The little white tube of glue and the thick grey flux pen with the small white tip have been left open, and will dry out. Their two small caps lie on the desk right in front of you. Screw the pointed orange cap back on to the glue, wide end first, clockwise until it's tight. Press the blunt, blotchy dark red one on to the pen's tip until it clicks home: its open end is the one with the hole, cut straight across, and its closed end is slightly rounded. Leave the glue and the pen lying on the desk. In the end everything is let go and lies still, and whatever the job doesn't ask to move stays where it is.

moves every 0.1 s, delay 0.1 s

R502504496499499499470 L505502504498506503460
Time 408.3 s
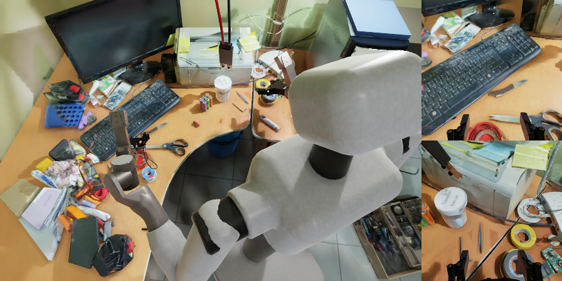C560 R556704436454558567582500557070e626695328 L432703374487558581598498518071e484693259

R504508491499498499470 L510504507497511506460
R508514485497496498480 L516508511495518510470
R510518481496495497500 L520510514493523513489
R512519480497494496500 L521511516492525514500
R511519480497494497500 L521511516493525514500
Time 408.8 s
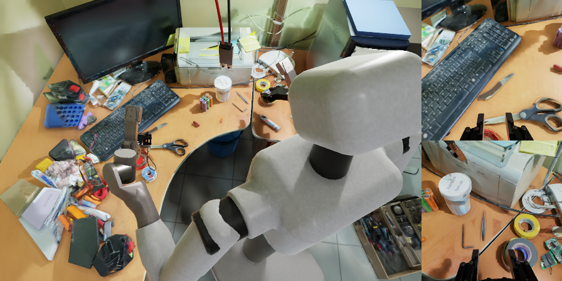C560 R559710429451562561578500562041e632693325 L440706380502564577598515484029e472687258

R513520480496495497500 L521511516493525514500
R512520480496495497500 L521511515493524514500
R511520480497495497500 L520509516493524514500
R511520480497495496500 L521509517493525514500
R509523482496495496500e521488496 L520508517493525514500
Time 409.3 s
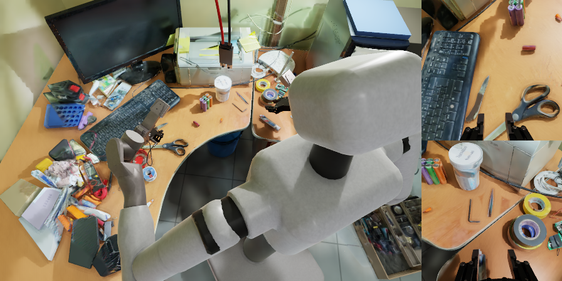C560 R564719420449568553572500569041e642689320 L452711388518575564575532442029e456677266

R507525485496495497500e518489499 L520508517493525514500
R504525491497496498500 L519508517493525514500e480479536
R500523495498497498500 L520508518494524514500e482478538
R499517498 L519508517494524514500
R499512499 L520508517493525514500
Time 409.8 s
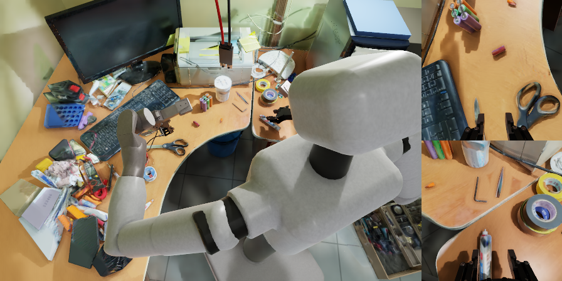C560 R566729416449572547568500573041e647686320 L463716395522587545533537413029e448669284

R499505500 L522508518493525513500
R500502500 L522507519494524513500e498478545
L521507519494524514500e500474545
L518507518494525515500
L520508518493525514500
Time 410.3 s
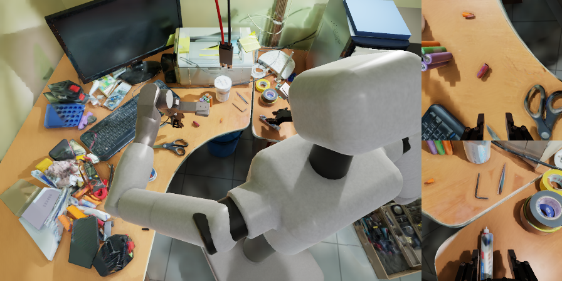C560 R566731416449572547568500574041e647686320 L474721403516596525483527405029e450661305

L521508518493525514500
L522508518494524514500e519473546
L520508518494524514500
L514513515494522513500
L511518512495518511500
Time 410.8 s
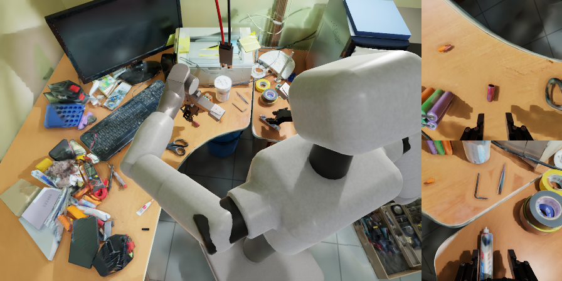C560 R566731416449572547568500573041e647686320 L484726411500600510440508420029e459652325

L505521507496512507500e519487521
L502521503497508505500e513487516
L494511501499504505500
L497503500
hold
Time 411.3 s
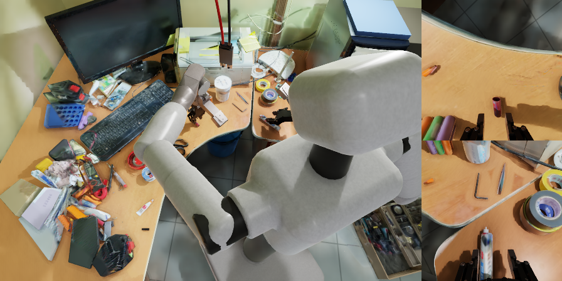C560 R566731416449572547568500573041e647686320 L486734413494600506430500429029e466649333

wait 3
R498502498 L499502500500498500500
R496503496 L498504499500496500500
R496503496 L498505498500496500500
R497504497 L498506497499496500500e499492502
R497506498 L497507497499495500500e498490503
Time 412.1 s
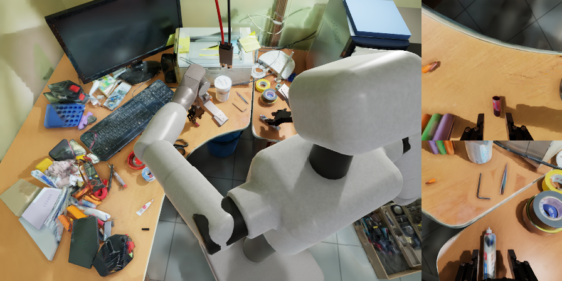C560 R564731415449571548568500574041e647686319 L486735412494600506434501425029e466649333

R497508499 L493505500500497501500
R498508500 L497505500
R498506501 L499505500
R498506502 L500506499
R498506502 L501507499e503493504
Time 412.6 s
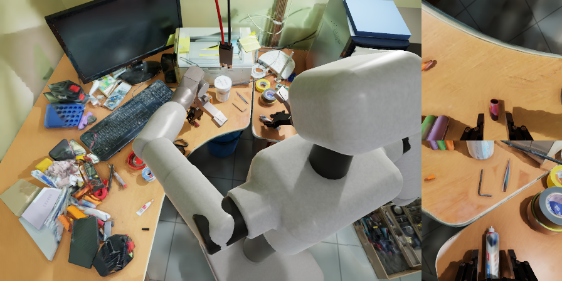C560 R563735415449572547568500574041e646687319 L484737413493600506436500423029e466646334

R499505501 L501506499e502491505
R499504500 L496503500
R499503500 L497503500
R499503500499500500487 L500504500500500500491
R499503501500500500487 L501505500500500500491
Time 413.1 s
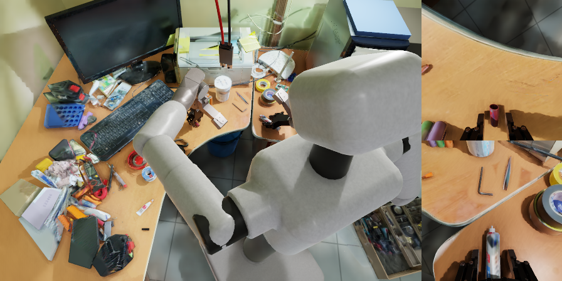C560 R563737415449572547568500573037e645687319 L484739413493600506436500423026e467645335

R500504500500500500491 L501506499500500500494
R500505499 L500506499e503495503
R500505499 L500505499e503494504
R500506499 L497503500
R500500500500500500500 L500500500
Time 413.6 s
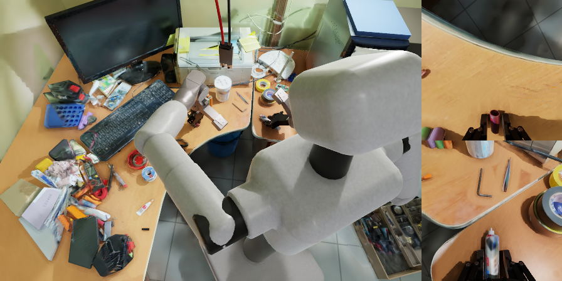C560 R562737416448571548568499574027e645687320 L484742412493600506435500424020e467644335

R500500500 L500500500
hold
hold
R500501499500500500473 L500500500500500500480
R500501499500500500473 L500500500500500500480
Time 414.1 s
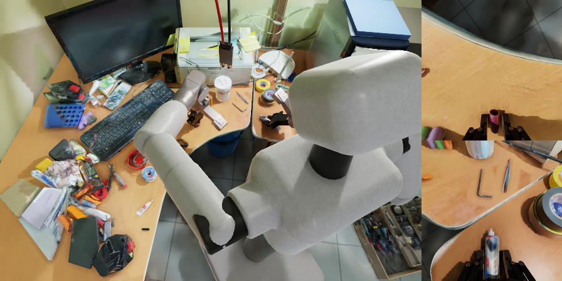C560 R562738416448571548568499574019e645688320 L484742412493600506436500424012e467644335

R500501500500500500482 L500500500500500500489
R500501500500500500482 L500500500500500500489
R500500500500500500482 L500500500500500500489
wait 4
R496487500 L500487501503500498490
R492474500499499501490 L500475502506500496490
R467473504499498504490 L495471509512500492490
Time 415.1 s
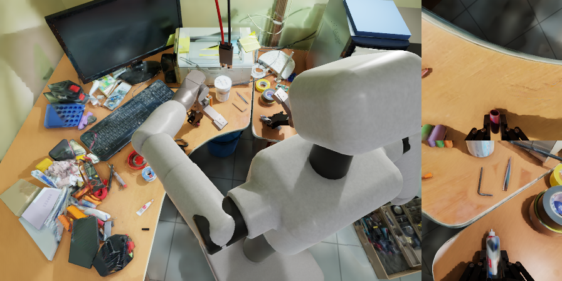C560 R561734415449572547568500574019e642689322 L485737413496599510435505424012e463643332

R446480508499497506490 L493475514518499488490
R433489508499496507490 L489485515520499487490
R433494509499496506490 L489492515519499487490
R433497503498496505490 L490498515518499486490
R432497500498496506490 L490499515519499486490
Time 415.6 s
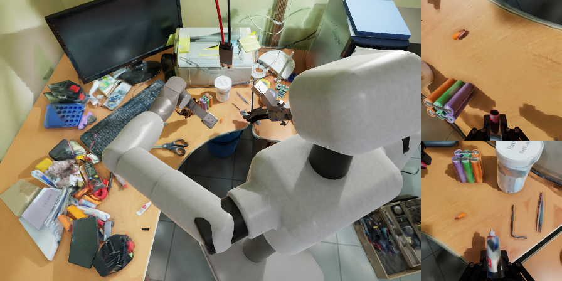C560 R533731417440569541563509577019e627695331 L481729422518588543442545432012e450642320

R433497492498496506490 L488500514518499487490
R435498488498497506490 L488501513518498487490
R442498488498497505490 L494501508516498488490
R450498492498497504490 L500504501513498490490
R464497498499498503490e482498515 L507504495509499493490
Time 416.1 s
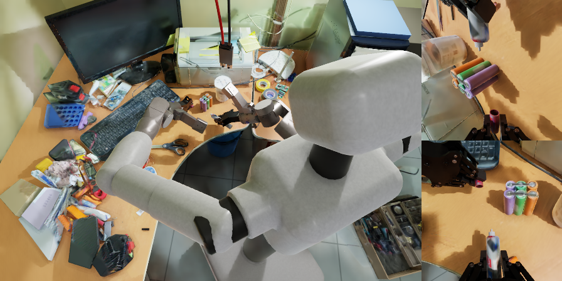C560 R503732412433566534558517580019e609697336 L480727429534564568456575451012e446649311

R474496501e490497516 L510505490506499496490
R488497503 L508503492503500498490
R495497502 L504502495
R499498502
R499498501
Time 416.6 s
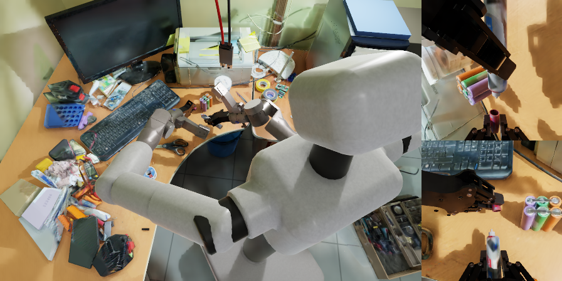C560 R497731412432565534557518580019e604696340 L482728426536560572459579455012e445652307

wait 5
L501499497
L502498494
L503498493
L503499492
L505500493
L507501493
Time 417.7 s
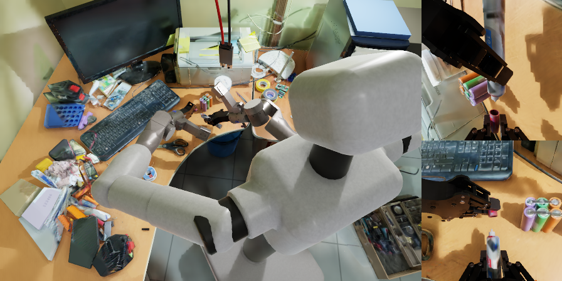C560 R497731412432565534557518580019e604696340 L483727423536559572459579455012e444651305

L506501496
L507501495
L507502495
L506502495
L507502495
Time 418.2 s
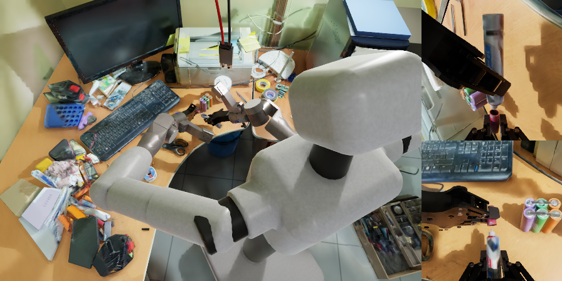C560 R497730413432565534557518580019e604696340 L486728421536559572459580455012e443652303

L507502494
L505502496
L507502495
L510502493
L510502493
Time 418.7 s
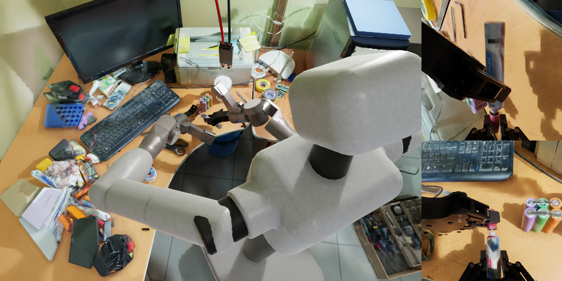C560 R497731412431565533556518580019e604696340 L488728420535559573459579455013e443652302

L510503493
L509502494
L509502494
L512503493
R501500502 L515503491
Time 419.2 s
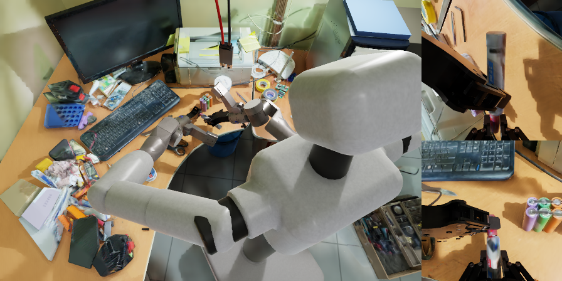C560 R497731412431565533556519581019e604696340 L489728419533559573459579455013e442652301

R501500502 L515503492
R501499503 L518503491498503498490
R501499503 L500500500500500500490
R500498504 L500500500
R500498504 L502500499
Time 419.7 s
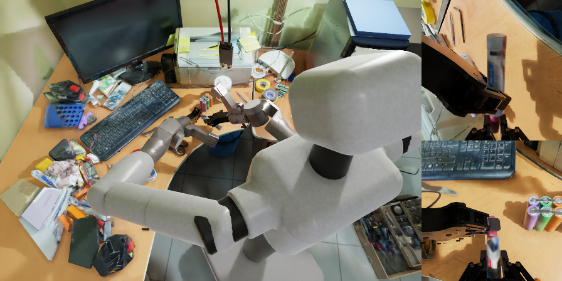C560 R497731411431565533556519581019e604696340 L489728418533559574459579455012e442652301

R501499503 L503501499
R501499503 L501501500
R501499503 L500501501
R501499503 L498501502
R501499502 L497501503
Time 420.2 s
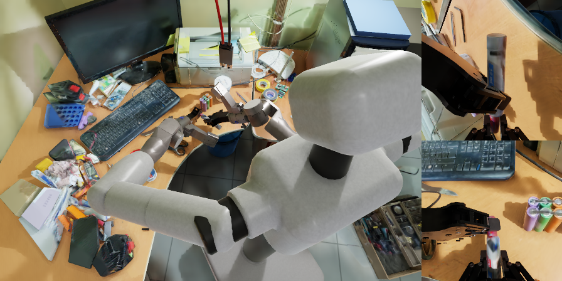C560 R496731412431565533556519581019e604696340 L489728418533559574459579455012e442652301

L495501503
L494500503
L492500504
L491501505
L490501505
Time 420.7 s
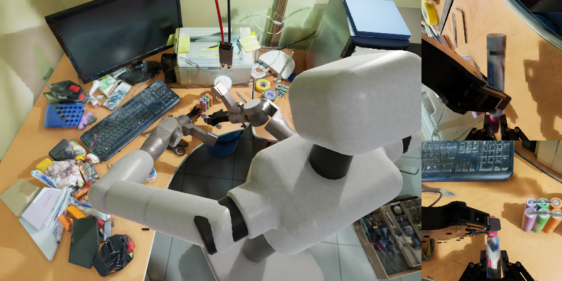C560 R497731412432565534557518580019e604696340 L489728419535559573459580456012e443652302

L488501505
L486500505
R499501498 L500500500500500500490
R499501498 L500500500
R500501498
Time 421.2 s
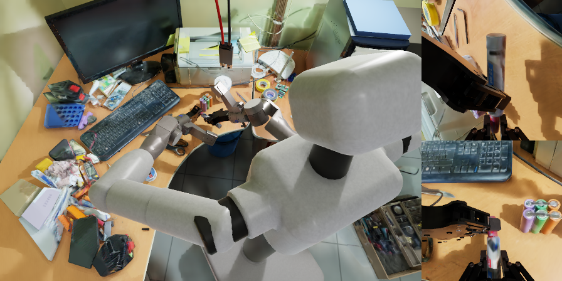C560 R497730413432564534557518580019e604696340 L489727420536559573459580456012e443652302

R500502497 L498501500
R500502497 L498501500
R499501498 L498500500500500500521
R499501498 L498500500500500500521
L498500500500500500517
hold
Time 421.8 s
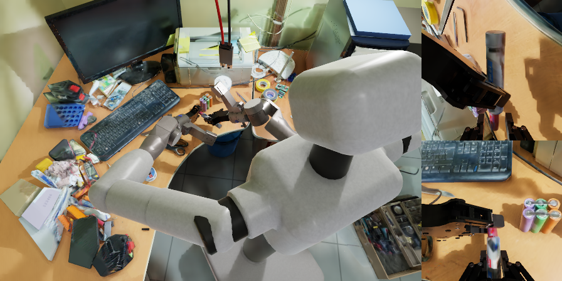C560 R497730413432565534557518580019e604696340 L489728420536559573459580456032e442651302

hold
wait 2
L491493492499499500500
L481485485498498500500
R492501503501500498490 L468480470495492498500
R484501506503500496490e489496515 L462479459491487496500
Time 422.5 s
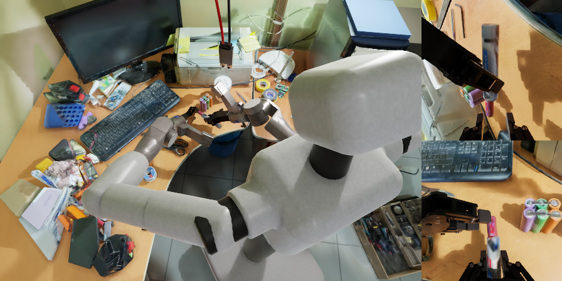C560 R496731413432566534557517580019e602696342 L482724413533562572462578450032e439648294

R473501510506500493490e477492522 L460482451488483495500
R467503513507500490490 L462483450488482495500
R468506511506500491490 L468485455489484496500
R473507509505500494490 L472487462490486497500e498489462
R484509507503500496490e486491517 L481489474493491497500e500494473
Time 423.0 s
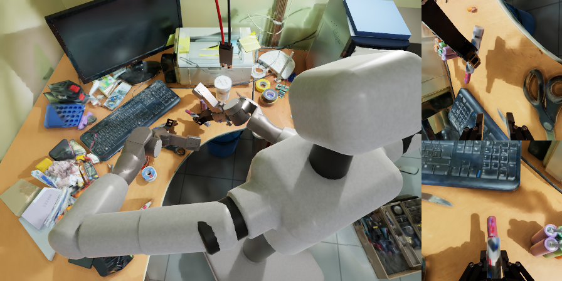C560 R483735417442570540559502581019e591692349 L463718390517575564486566426032e434639274

R490508505502500497490e494493516 L487493482496494498500
R497505506502500498490 L495498491498497499500
R499505503 L500499497
R500502501 L502499499
Re502499505
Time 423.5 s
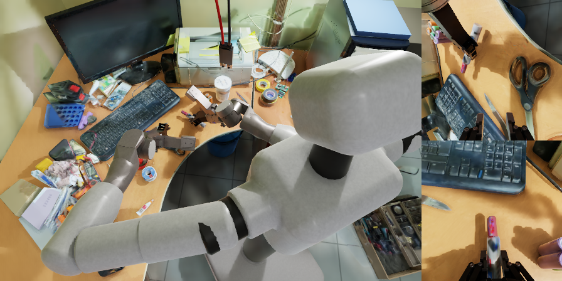C560 R480738418443571541559500581019e588690352 L459716385515577562492564423032e434637267

Re502499505
R501498503
R500498503
R500498503
R500499502
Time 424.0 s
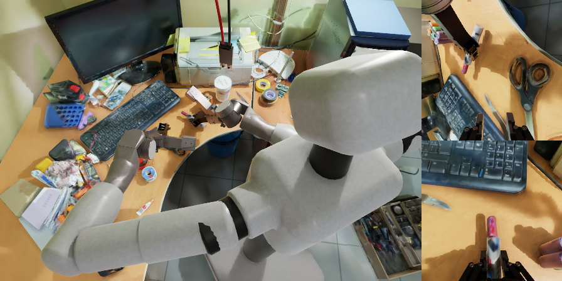C560 R480738418443571541558500581019e589690353 L459716385516577562492564423032e434637267

hold
hold
R500502500
R500503500
R500504500
R500504500
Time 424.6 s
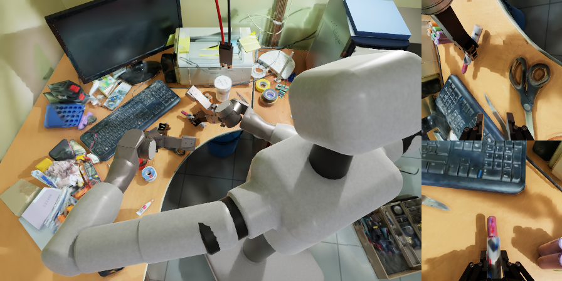C560 R480739418443571541559500581019e589690354 L459716385516577562492564423032e434637267

R500504499e505498509
R500504499e505497511
R501504501
R500504501
R500505500
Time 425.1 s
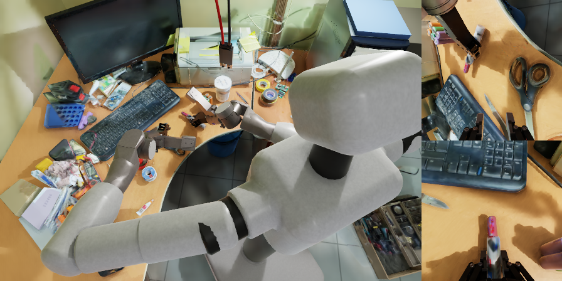C560 R480741418443571542559500581019e590689357 L459716385516577562492564423032e434637267

R500504499
R500505498e503497508
R500500500
R500500500500500500490
hold
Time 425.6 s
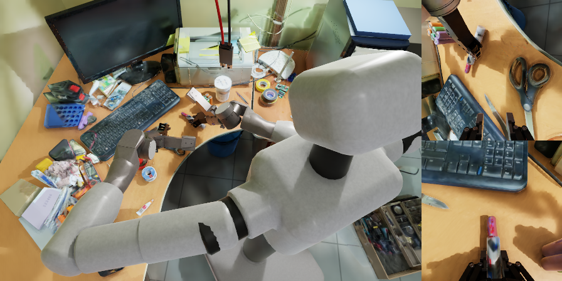C560 R480741419443571542559500581019e591688358 L459716385516577562492564423032e434637267

R499501498
R500502498499500500516
R500501498499500500516
R500501499500500500514
hold
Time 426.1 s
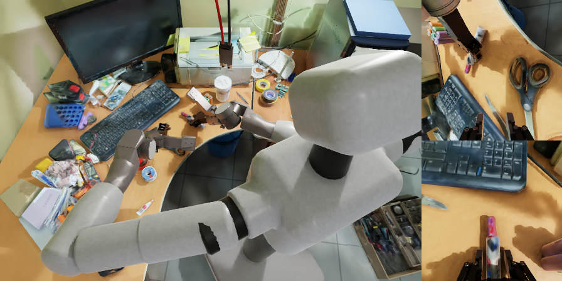C560 R480741419443571542559500581033e591688358 L459716385516577562492564423032e434637267

hold
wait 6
R502484500 L497503489497495499500
R503468500 L493505478493491498500
R516465501500506501500 L490507463489486496500
R531473502500512501500 L488508454487482495500
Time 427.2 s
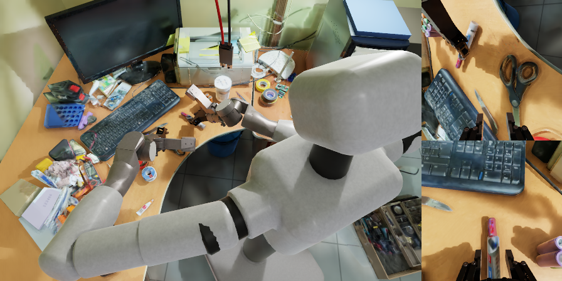C560 R482732419445571544562499579034e593690356 L457718376511582556504556417032e435635263

R543492497499515501500 L487509449486481495500
R548504497499516501500e528514474 L487509449486482495500
R552509496499517501490e528511474 L486509449486481495500
R553505498500518500490 L486509449485481495500
R540505496499520501493 L487509450485481495500
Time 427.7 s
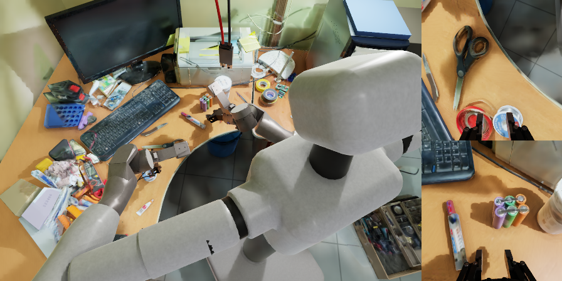C560 R507731419460570558582500557026e600695344 L450723350503594535539531413032e438630251

R528506496499521501500 L486508450486481495500
R511506495499520501500e484500484 L486509449486481495500
R502507497499520501500e477497493 L486510449485481495500
R496505498499517501500 L489516459487484496500
R495503499499515501500 L490522468490486497500
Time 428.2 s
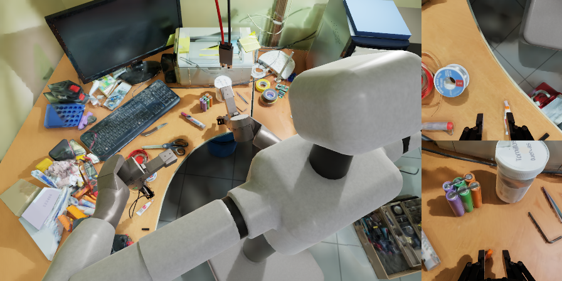C560 R514735417482571568597501524025e596696334 L444728326504599512567506426032e440626245

R497502500500511500500 L494523481493491498500
R498501501500508500500e491497509 L498521492496496499500
R499499501500504501500e499499511 L500513499
R498496504 L500506499
R499497503
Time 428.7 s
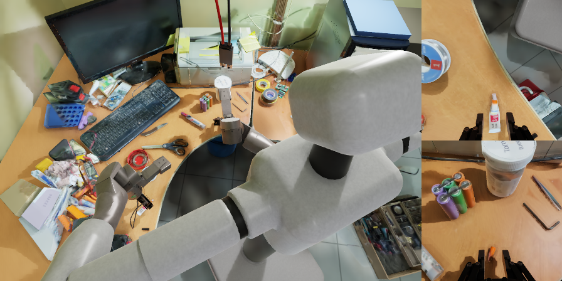C560 R514736417490571569599502512025e590695334 L442735321505600506573500432032e439627246

R499498502
R499499501
R499499501
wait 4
R500502501 L500502499
R500505503501501500500 L499504498
R500506503 L499505498
R499506503e502499511 L499505498
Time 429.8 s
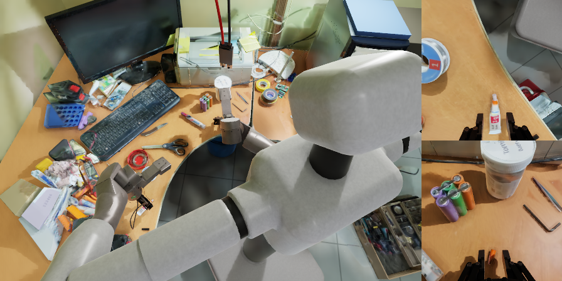C560 R514737418491571570599502511025e590695335 L442737321505600506573500432032e439628246

R499505503501501500500e502499513 L499506498
R500504505 L499505498
R500505503 L499505498
R500506501 L500506498
R500505500 L500505498
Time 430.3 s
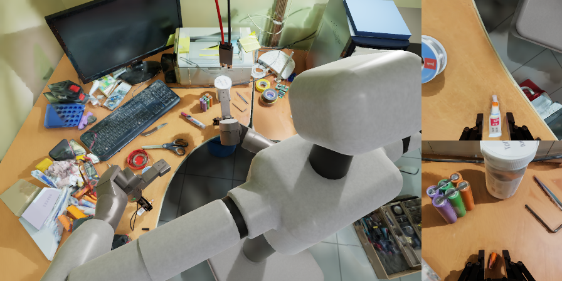C560 R513740419491570571599502510025e591694339 L442739320505600506573500432032e439628247

R500503500e503499508 L500504499
R500502500e503499510 L500503500
R501500502501500499495 L500503500500501500491
R500499501500500499495 L500502500500501500491
L500502500500500500494
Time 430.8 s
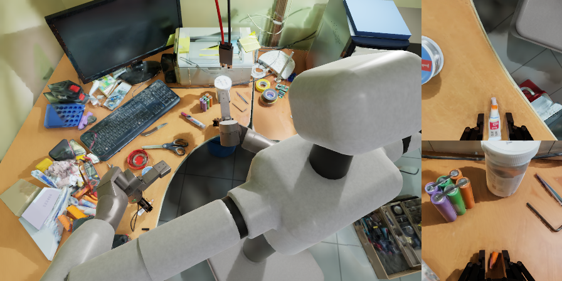C560 R513741419492570571599502510021e592694341 L442741320505600506573500432024e439629248

L500503499
L500503499
L500503499
Re503499507 L500503500
L500500500
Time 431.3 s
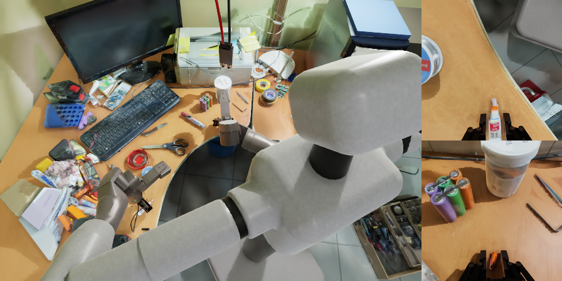C560 R513741419492571570599502510020e592694341 L441742320505600506573500432022e439629248

R500500500500500500500
R500501498 L500499500
R500502498 L500498500
R500502498
R500502498
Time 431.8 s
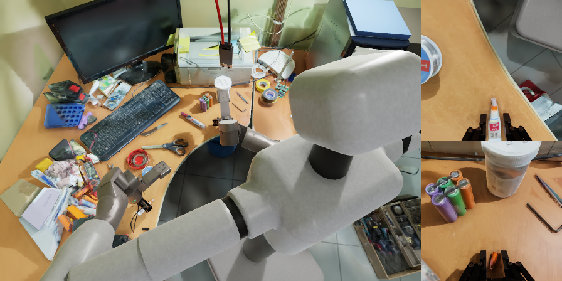C560 R513740419492570571599502510020e592694342 L442742320506600506573500432022e439629248

R500502498
R501505499
R501507499
R501506500
R500505499 L499500500
R501505499 L500501500
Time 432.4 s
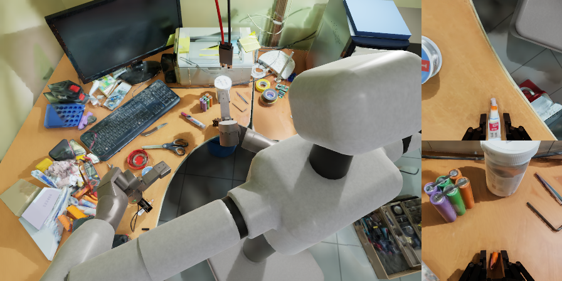C560 R513741419492570571600502510020e592694342 L442741320506600506573500432022e439629248

R501505499499500500481 L500501500500500500478
R501505498499500500481 L500501500500500500478
R500504498499499500490 L500501500500500500486
R500504498499499499490 L500501499500500500486
R500504498499500500490 L500501500500500500486
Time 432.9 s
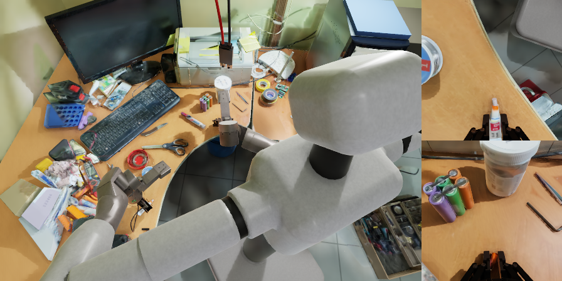C560 R513741419492570571600502510011e592694342 L441741320505600506573500432015e439629248

R500504498
R501504498
R501504498
R500504498
R500504498
R500504498
R501504498
R501504498
R499502498499491499490
R499501498499483499490
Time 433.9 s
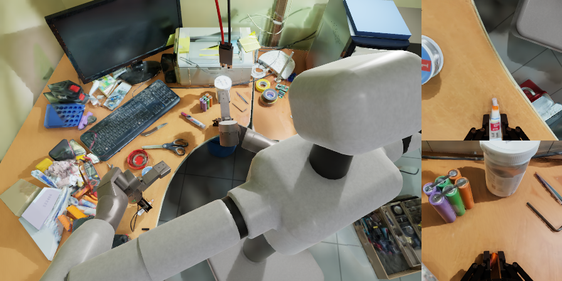C560 R513741420489570570599502514011e595694344 L441741320505600506573500432015e439629248

R499501499500480500490
R500501498500480500490
R500501498500479500490
R501501498500480500490
R502501499500488500490
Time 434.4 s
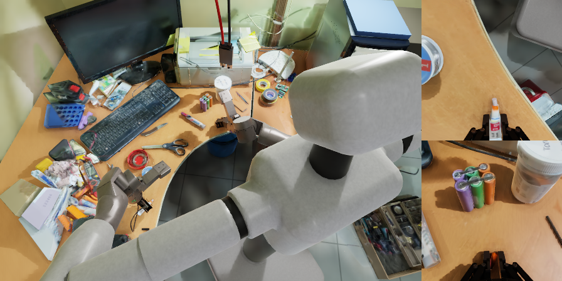C560 R512741419464570562588502548011e608694349 L441741320505600506573500432015e439629248

R502501500500496499490
R500500500500500499514
R500499499499500500510
R500499499499500500507
R501500500
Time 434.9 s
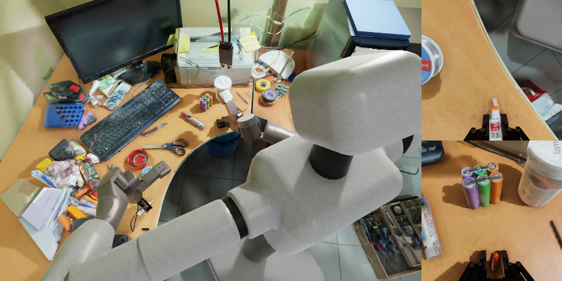C560 R512741419463571560586502551020e611694351 L441741320505600506573500432015e439629248

hold
hold
R502500501500506500500
R503500502500512499500
R500500499500513500500
R499500499500514500500
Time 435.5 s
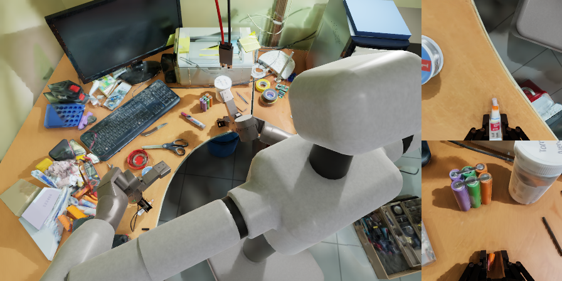C560 R513741420472570565592501539020e607694349 L441741320505600506573500432015e439629248

R500501499499514500500
R498501498499514500500
R499503499500508500495
R497504498500502500495
R499503500500500500482
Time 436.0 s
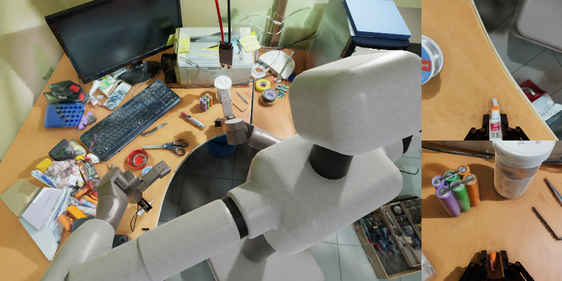C560 R514741420484570569598501522016e598695345 L441741320505600506573500432015e439629248

R499503499500499500485
R499502499500499500492
R499501499499500500492
R499501499499500500492
R500502499
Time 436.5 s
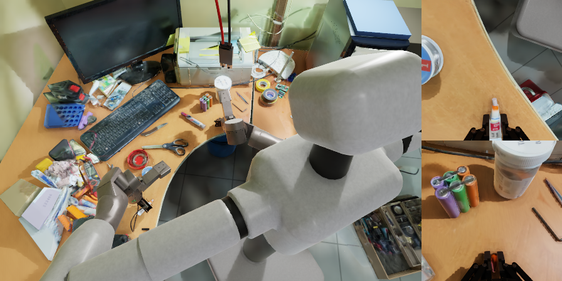C560 R513741420484571569597501522009e598695345 L441741320505600506573500432015e439628248

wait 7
R499489498499498501492 L501485501501503500490
R497477498498497503492 L501471503501506500490
R487467495495492508492 L502465525504515501490
R476464491493488511492 L505467544506523502490
R470470488492486513492 L509474555507526501490
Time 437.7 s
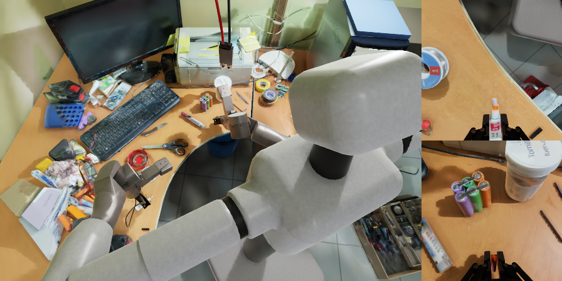C560 R508732416470574560594511533009e600695346 L443731327506600507558502418015e439628249

R466476487491485514492 L508480557507527501490
R467480487491486513492 L507484556507527502490
R466480487492486513492 L508484556506526502490
R468480483492485513492e504494519 L508483556506526501490
R472482480492485513493e506494519 L508482557507527501490
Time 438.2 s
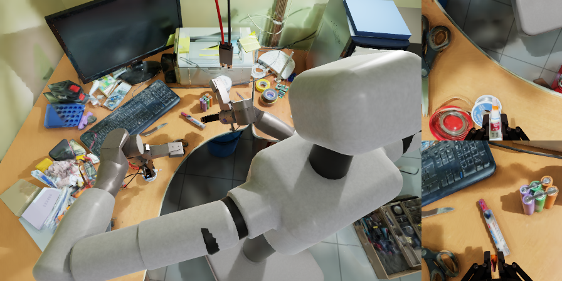C560 R490723405438572533575541552009e601693351 L448724353511599513512512401015e435634266

R474483477492485513492 L507483556507526502490
R475484472491485512492 L507483555506526502490
R476484471491485512493 L507482555506526502490
R476483471491485513493 L507482556506526502490
R477487478493487511493 L508484548505523501490
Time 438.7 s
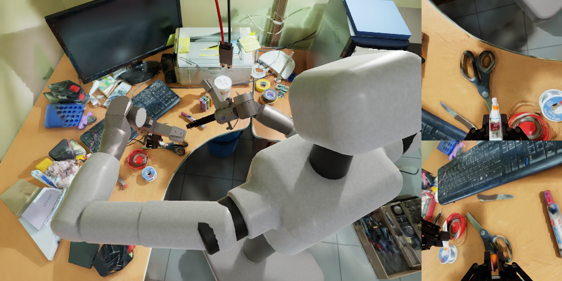C560 R476715389418557500546566560009e602691357 L453717380516597517464521409015e435637286

R477489484494489509493 L508486541505519501490
R480493493496492506493 L507490526504513501490
R482495500498495504493e490489518 L509492516503509501490
R490496503e495492513 L505495507501505501490e501492507
R497497503 L502496504e500492504
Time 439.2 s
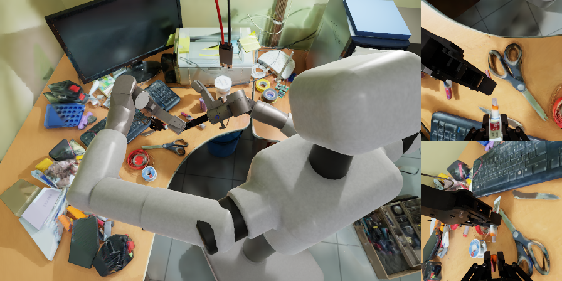C560 R467712385413548486531574559009e599688363 L458713391519597518444525421015e437637299

R500499502 L498498501
L499498501
L499498501
hold
hold
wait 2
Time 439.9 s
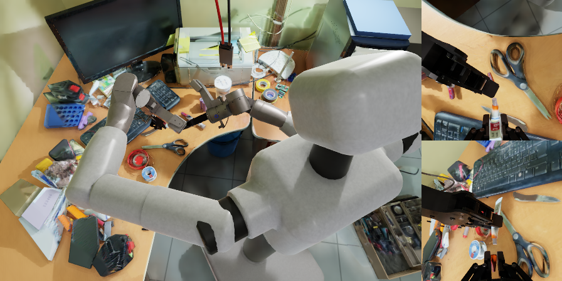C560 R467712385413548486531574560009e598687364 L457712392519597518444525421015e437635300

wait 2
R499501501
R498502502
R496502503
R494501503
R494500502
R497500501
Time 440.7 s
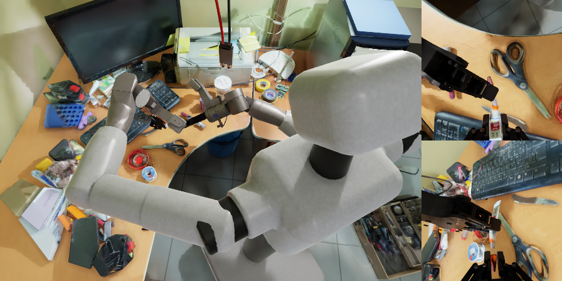C560 R466712387413548486531574560009e597686365 L457712392519597517444525421015e437635300

Re501498504
Re501498504
hold
hold
R499501501
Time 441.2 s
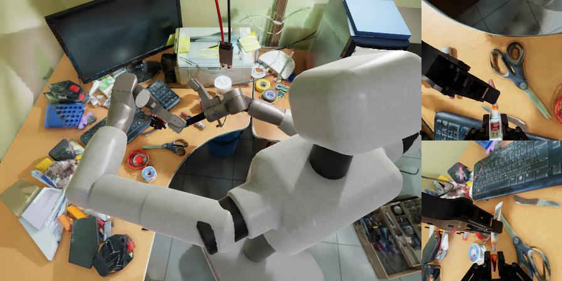C560 R465712386413548486531574560009e597686366 L457712392519597517444525421015e437635300

R497501502
R496500501
R496498500
R497499500
R497499500
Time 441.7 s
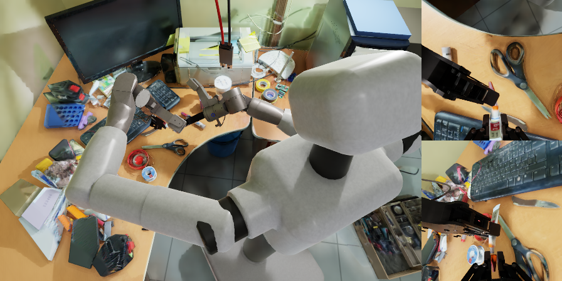C560 R464713387413548486531574560009e596685366 L457712392519597518444525421015e437635300

R498499500e501496507
R497499501e501495508
R498500502
R497500502
R496500502
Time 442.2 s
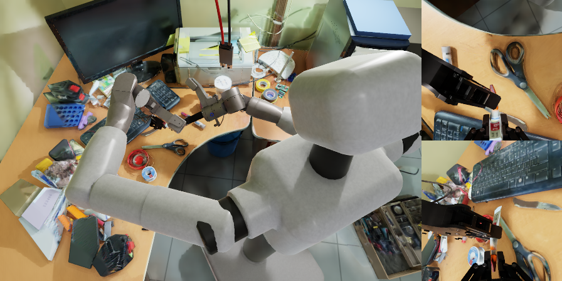C560 R463712388413548486531574560009e595684368 L457712392519597518444525421015e437635300

R495500503
R495500503
R495500503
R496500503
R496500503e499494508
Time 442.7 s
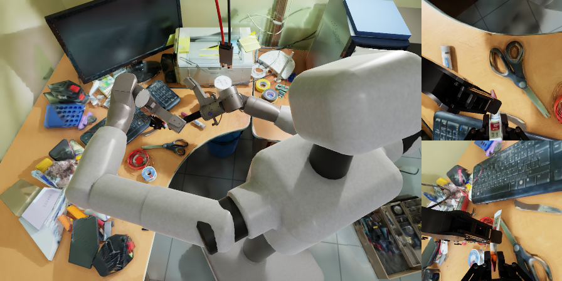C560 R461713388413548485531574560009e593683369 L456712392518597518444525421015e437635300

R498500503507501496492e499493509 L503500500
R499499504514500493492 L505499500
R499499503516500492492 L505499500
R500499503516500492492 L505499500
R500499502517500492492 L505499500
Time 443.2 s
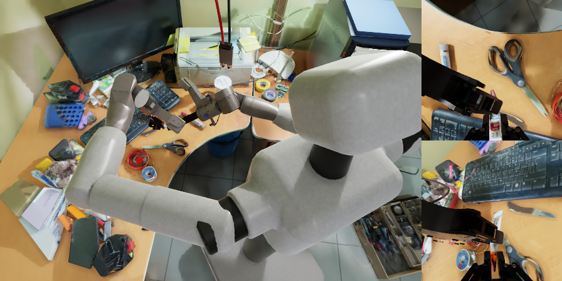C560 R460713388419559495538557573009e591680371 L456713392517597518445524420015e437635300

R500499502517500492492 L505499500
R499499502510501495492 L504500500
R499499502503501499492 L504500500
R500500502 L504500500
R500500502 L504499500
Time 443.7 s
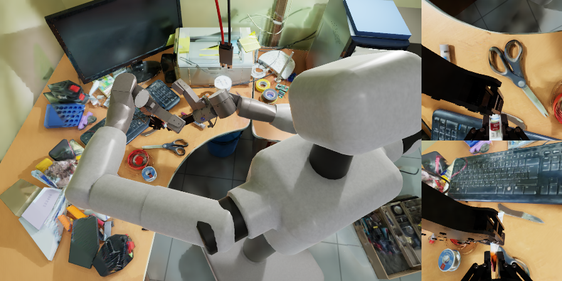C560 R460713388424564505541543580009e590680372 L456712392518597518445525420015e437636298

R500500502 L504499500
R500500502 L504500500
R500500502 L504500500
R500500502 L504500500
R501500502494500503492 L504499500504501497490
R502500501488500507492 L504499500508501495490
R501500501484501508492 L504500499510500494490
R501501500484501508492 L504501498509500494490
R500501501484501508492 L503501498509501495490
R501501501484501508492 L503501499509501495490
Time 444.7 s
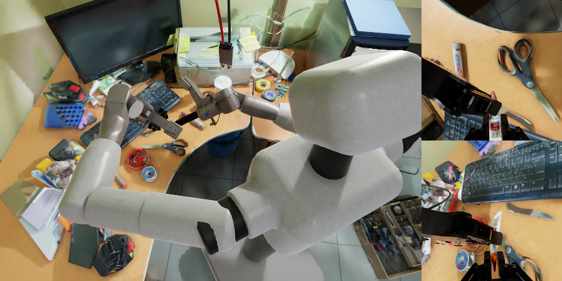C560 R461712389416553490534566566009e593681371 L457712392525591533447542426015e435637290

R501501501484500508492 L503500499509500494490
R500501500484500508492 L503500498509500494490
R500501500484501508492 L502501498509500495490
R500501500484501508492 L502501498509501495490
R500501500487500507492e500499502 L502501498508501495490
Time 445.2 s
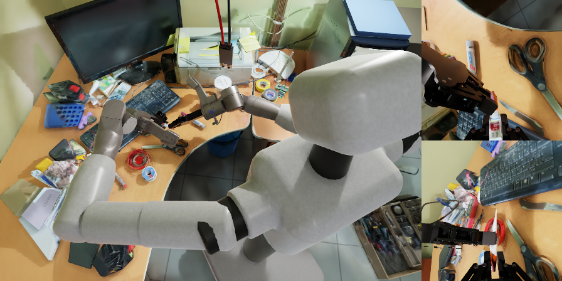C560 R461712389409536478523586545009e594682371 L457712392533581548451558435015e434639282

R500501500489500505492e499498503 L502501498506500496490
R500501500491500504492 L502501499506500497490
R500500501491500505492 L502500499506500497490
R500500500500500500492 L500500500500500500490
R500500500500500500492 L500500500500500500490
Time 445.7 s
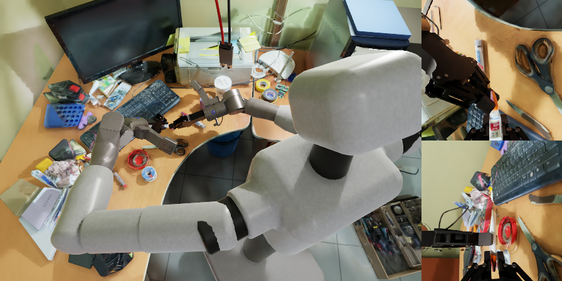C560 R461713388408527473518593533009e593682370 L457712392537576554454565439015e434640278

R500497501 L500498502
R500500500 L501500500
hold
hold
R500500500500500500520
R500500500500500500520
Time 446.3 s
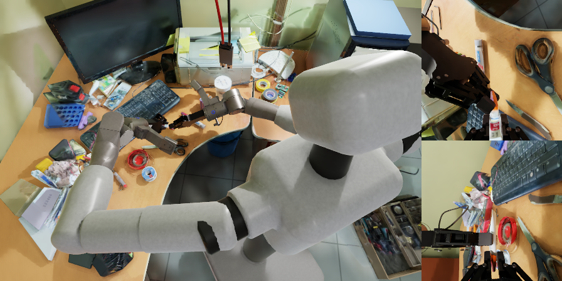C560 R461712389407526473517593532011e593682371 L457712392537575555454566440015e434640278

R500500500500500500517
hold
hold
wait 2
R508498500
R516497500
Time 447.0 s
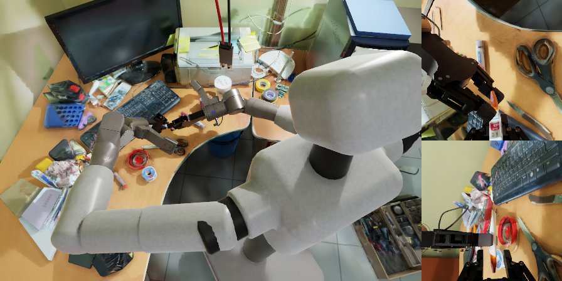C560 R462711389407526473516593532028e596682370 L457712392537575555454566441015e434640279

R528501500502501498500 L502503504495500503490
R535503499504501496500 L506506509490499505490
R538506497506501495500 L514505518485500507490
R538509496508501494500 L517508521480500510490
R537512495509502493500 L519509525479500511490
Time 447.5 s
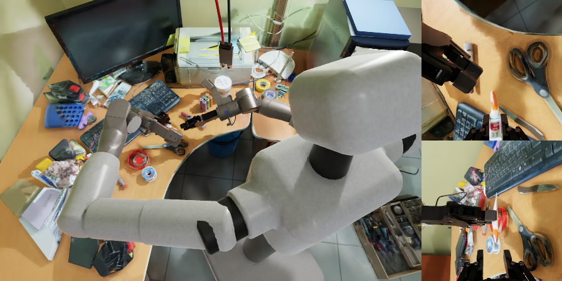C560 R477713388409534477523589540028e610685369 L460716396528589536450545427015e438640293

R537512494509502493500 L519510526479500511490
R537512493509501493500 L517525525480499511490
R537513494509501492500 L517539525481499510490
R532511495508502493500e527501487 L514545518484499508490
R528509495507502494500e523501487 L512543514488499506490
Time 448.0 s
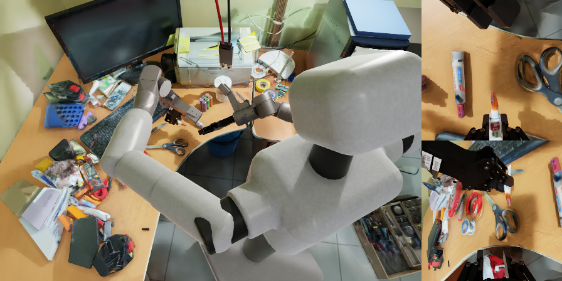C560 R495719386413548487535577553028e626685366 L469730407511599504446509417015e453642323

R520507495505501496500 L505533508492499504490
R515505497504500497500 L504523505495499503490
R508503499 L500514502
R503502500 L501509500
L500505499500500500514e504497504
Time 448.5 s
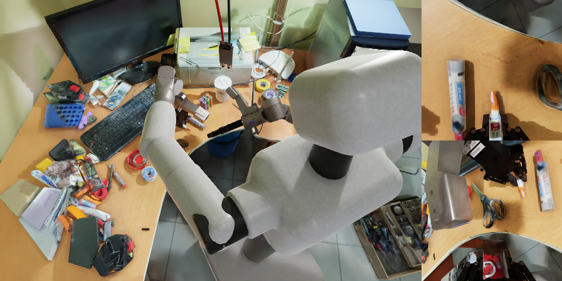C560 R501721385416553490539573557028e632684363 L470741409507600496447500415015e469647335

L501502500500501500513e503495504
L498500500499501502511
hold
hold
hold
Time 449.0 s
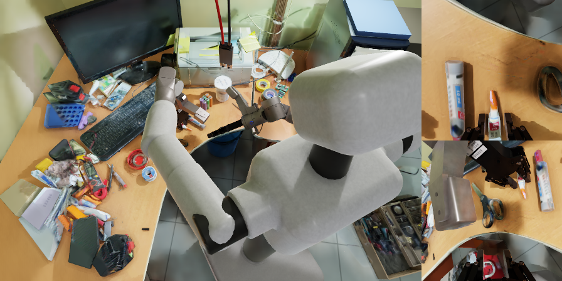C560 R501721385416553490539573557028e632684363 L470741409507600495446500416027e469646336

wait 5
L500490500
L500481500
L498466502
L498458503
L498459504
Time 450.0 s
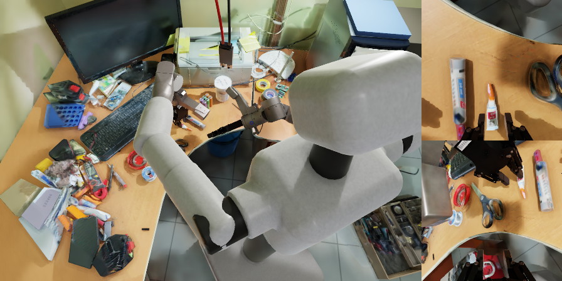C560 R501721385416553490539573557028e632685363 L470731409507600494446499416027e465641335

L499464503
L499474502e493476499
L499481502e496477501
L493491500
L498496500
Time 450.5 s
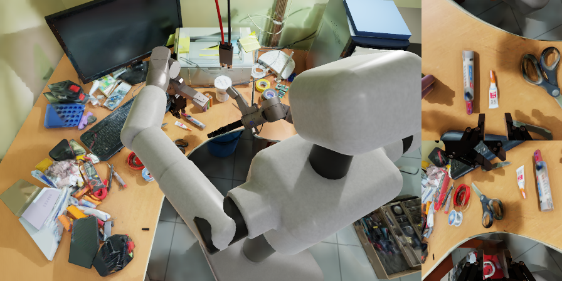C560 R501721385416553490539573557028e632685363 L470719409507600495446500416027e462633334

hold
hold
hold
hold
hold
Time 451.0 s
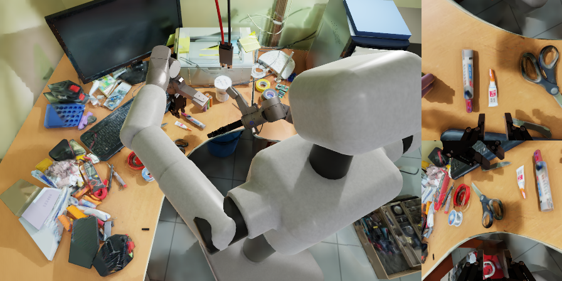C560 R501721385416553490539573557028e632685363 L470719409507600495446500416027e461632334

hold
hold
hold
hold
hold
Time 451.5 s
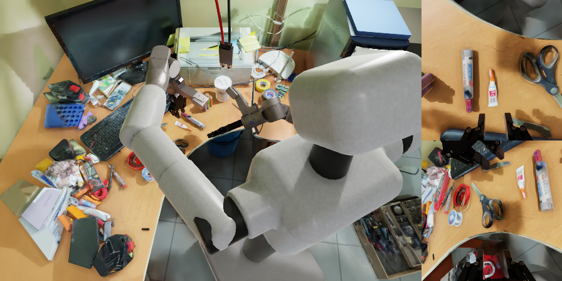C560 R501721385416553490539573557028e632685363 L469719409507600495446500416027e461632334

hold
hold
hold
hold
hold
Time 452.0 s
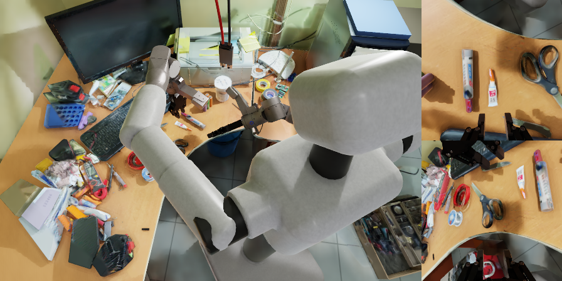C560 R501721385416553490539573557028e632685363 L469719409507600495446500416027e461632334

done
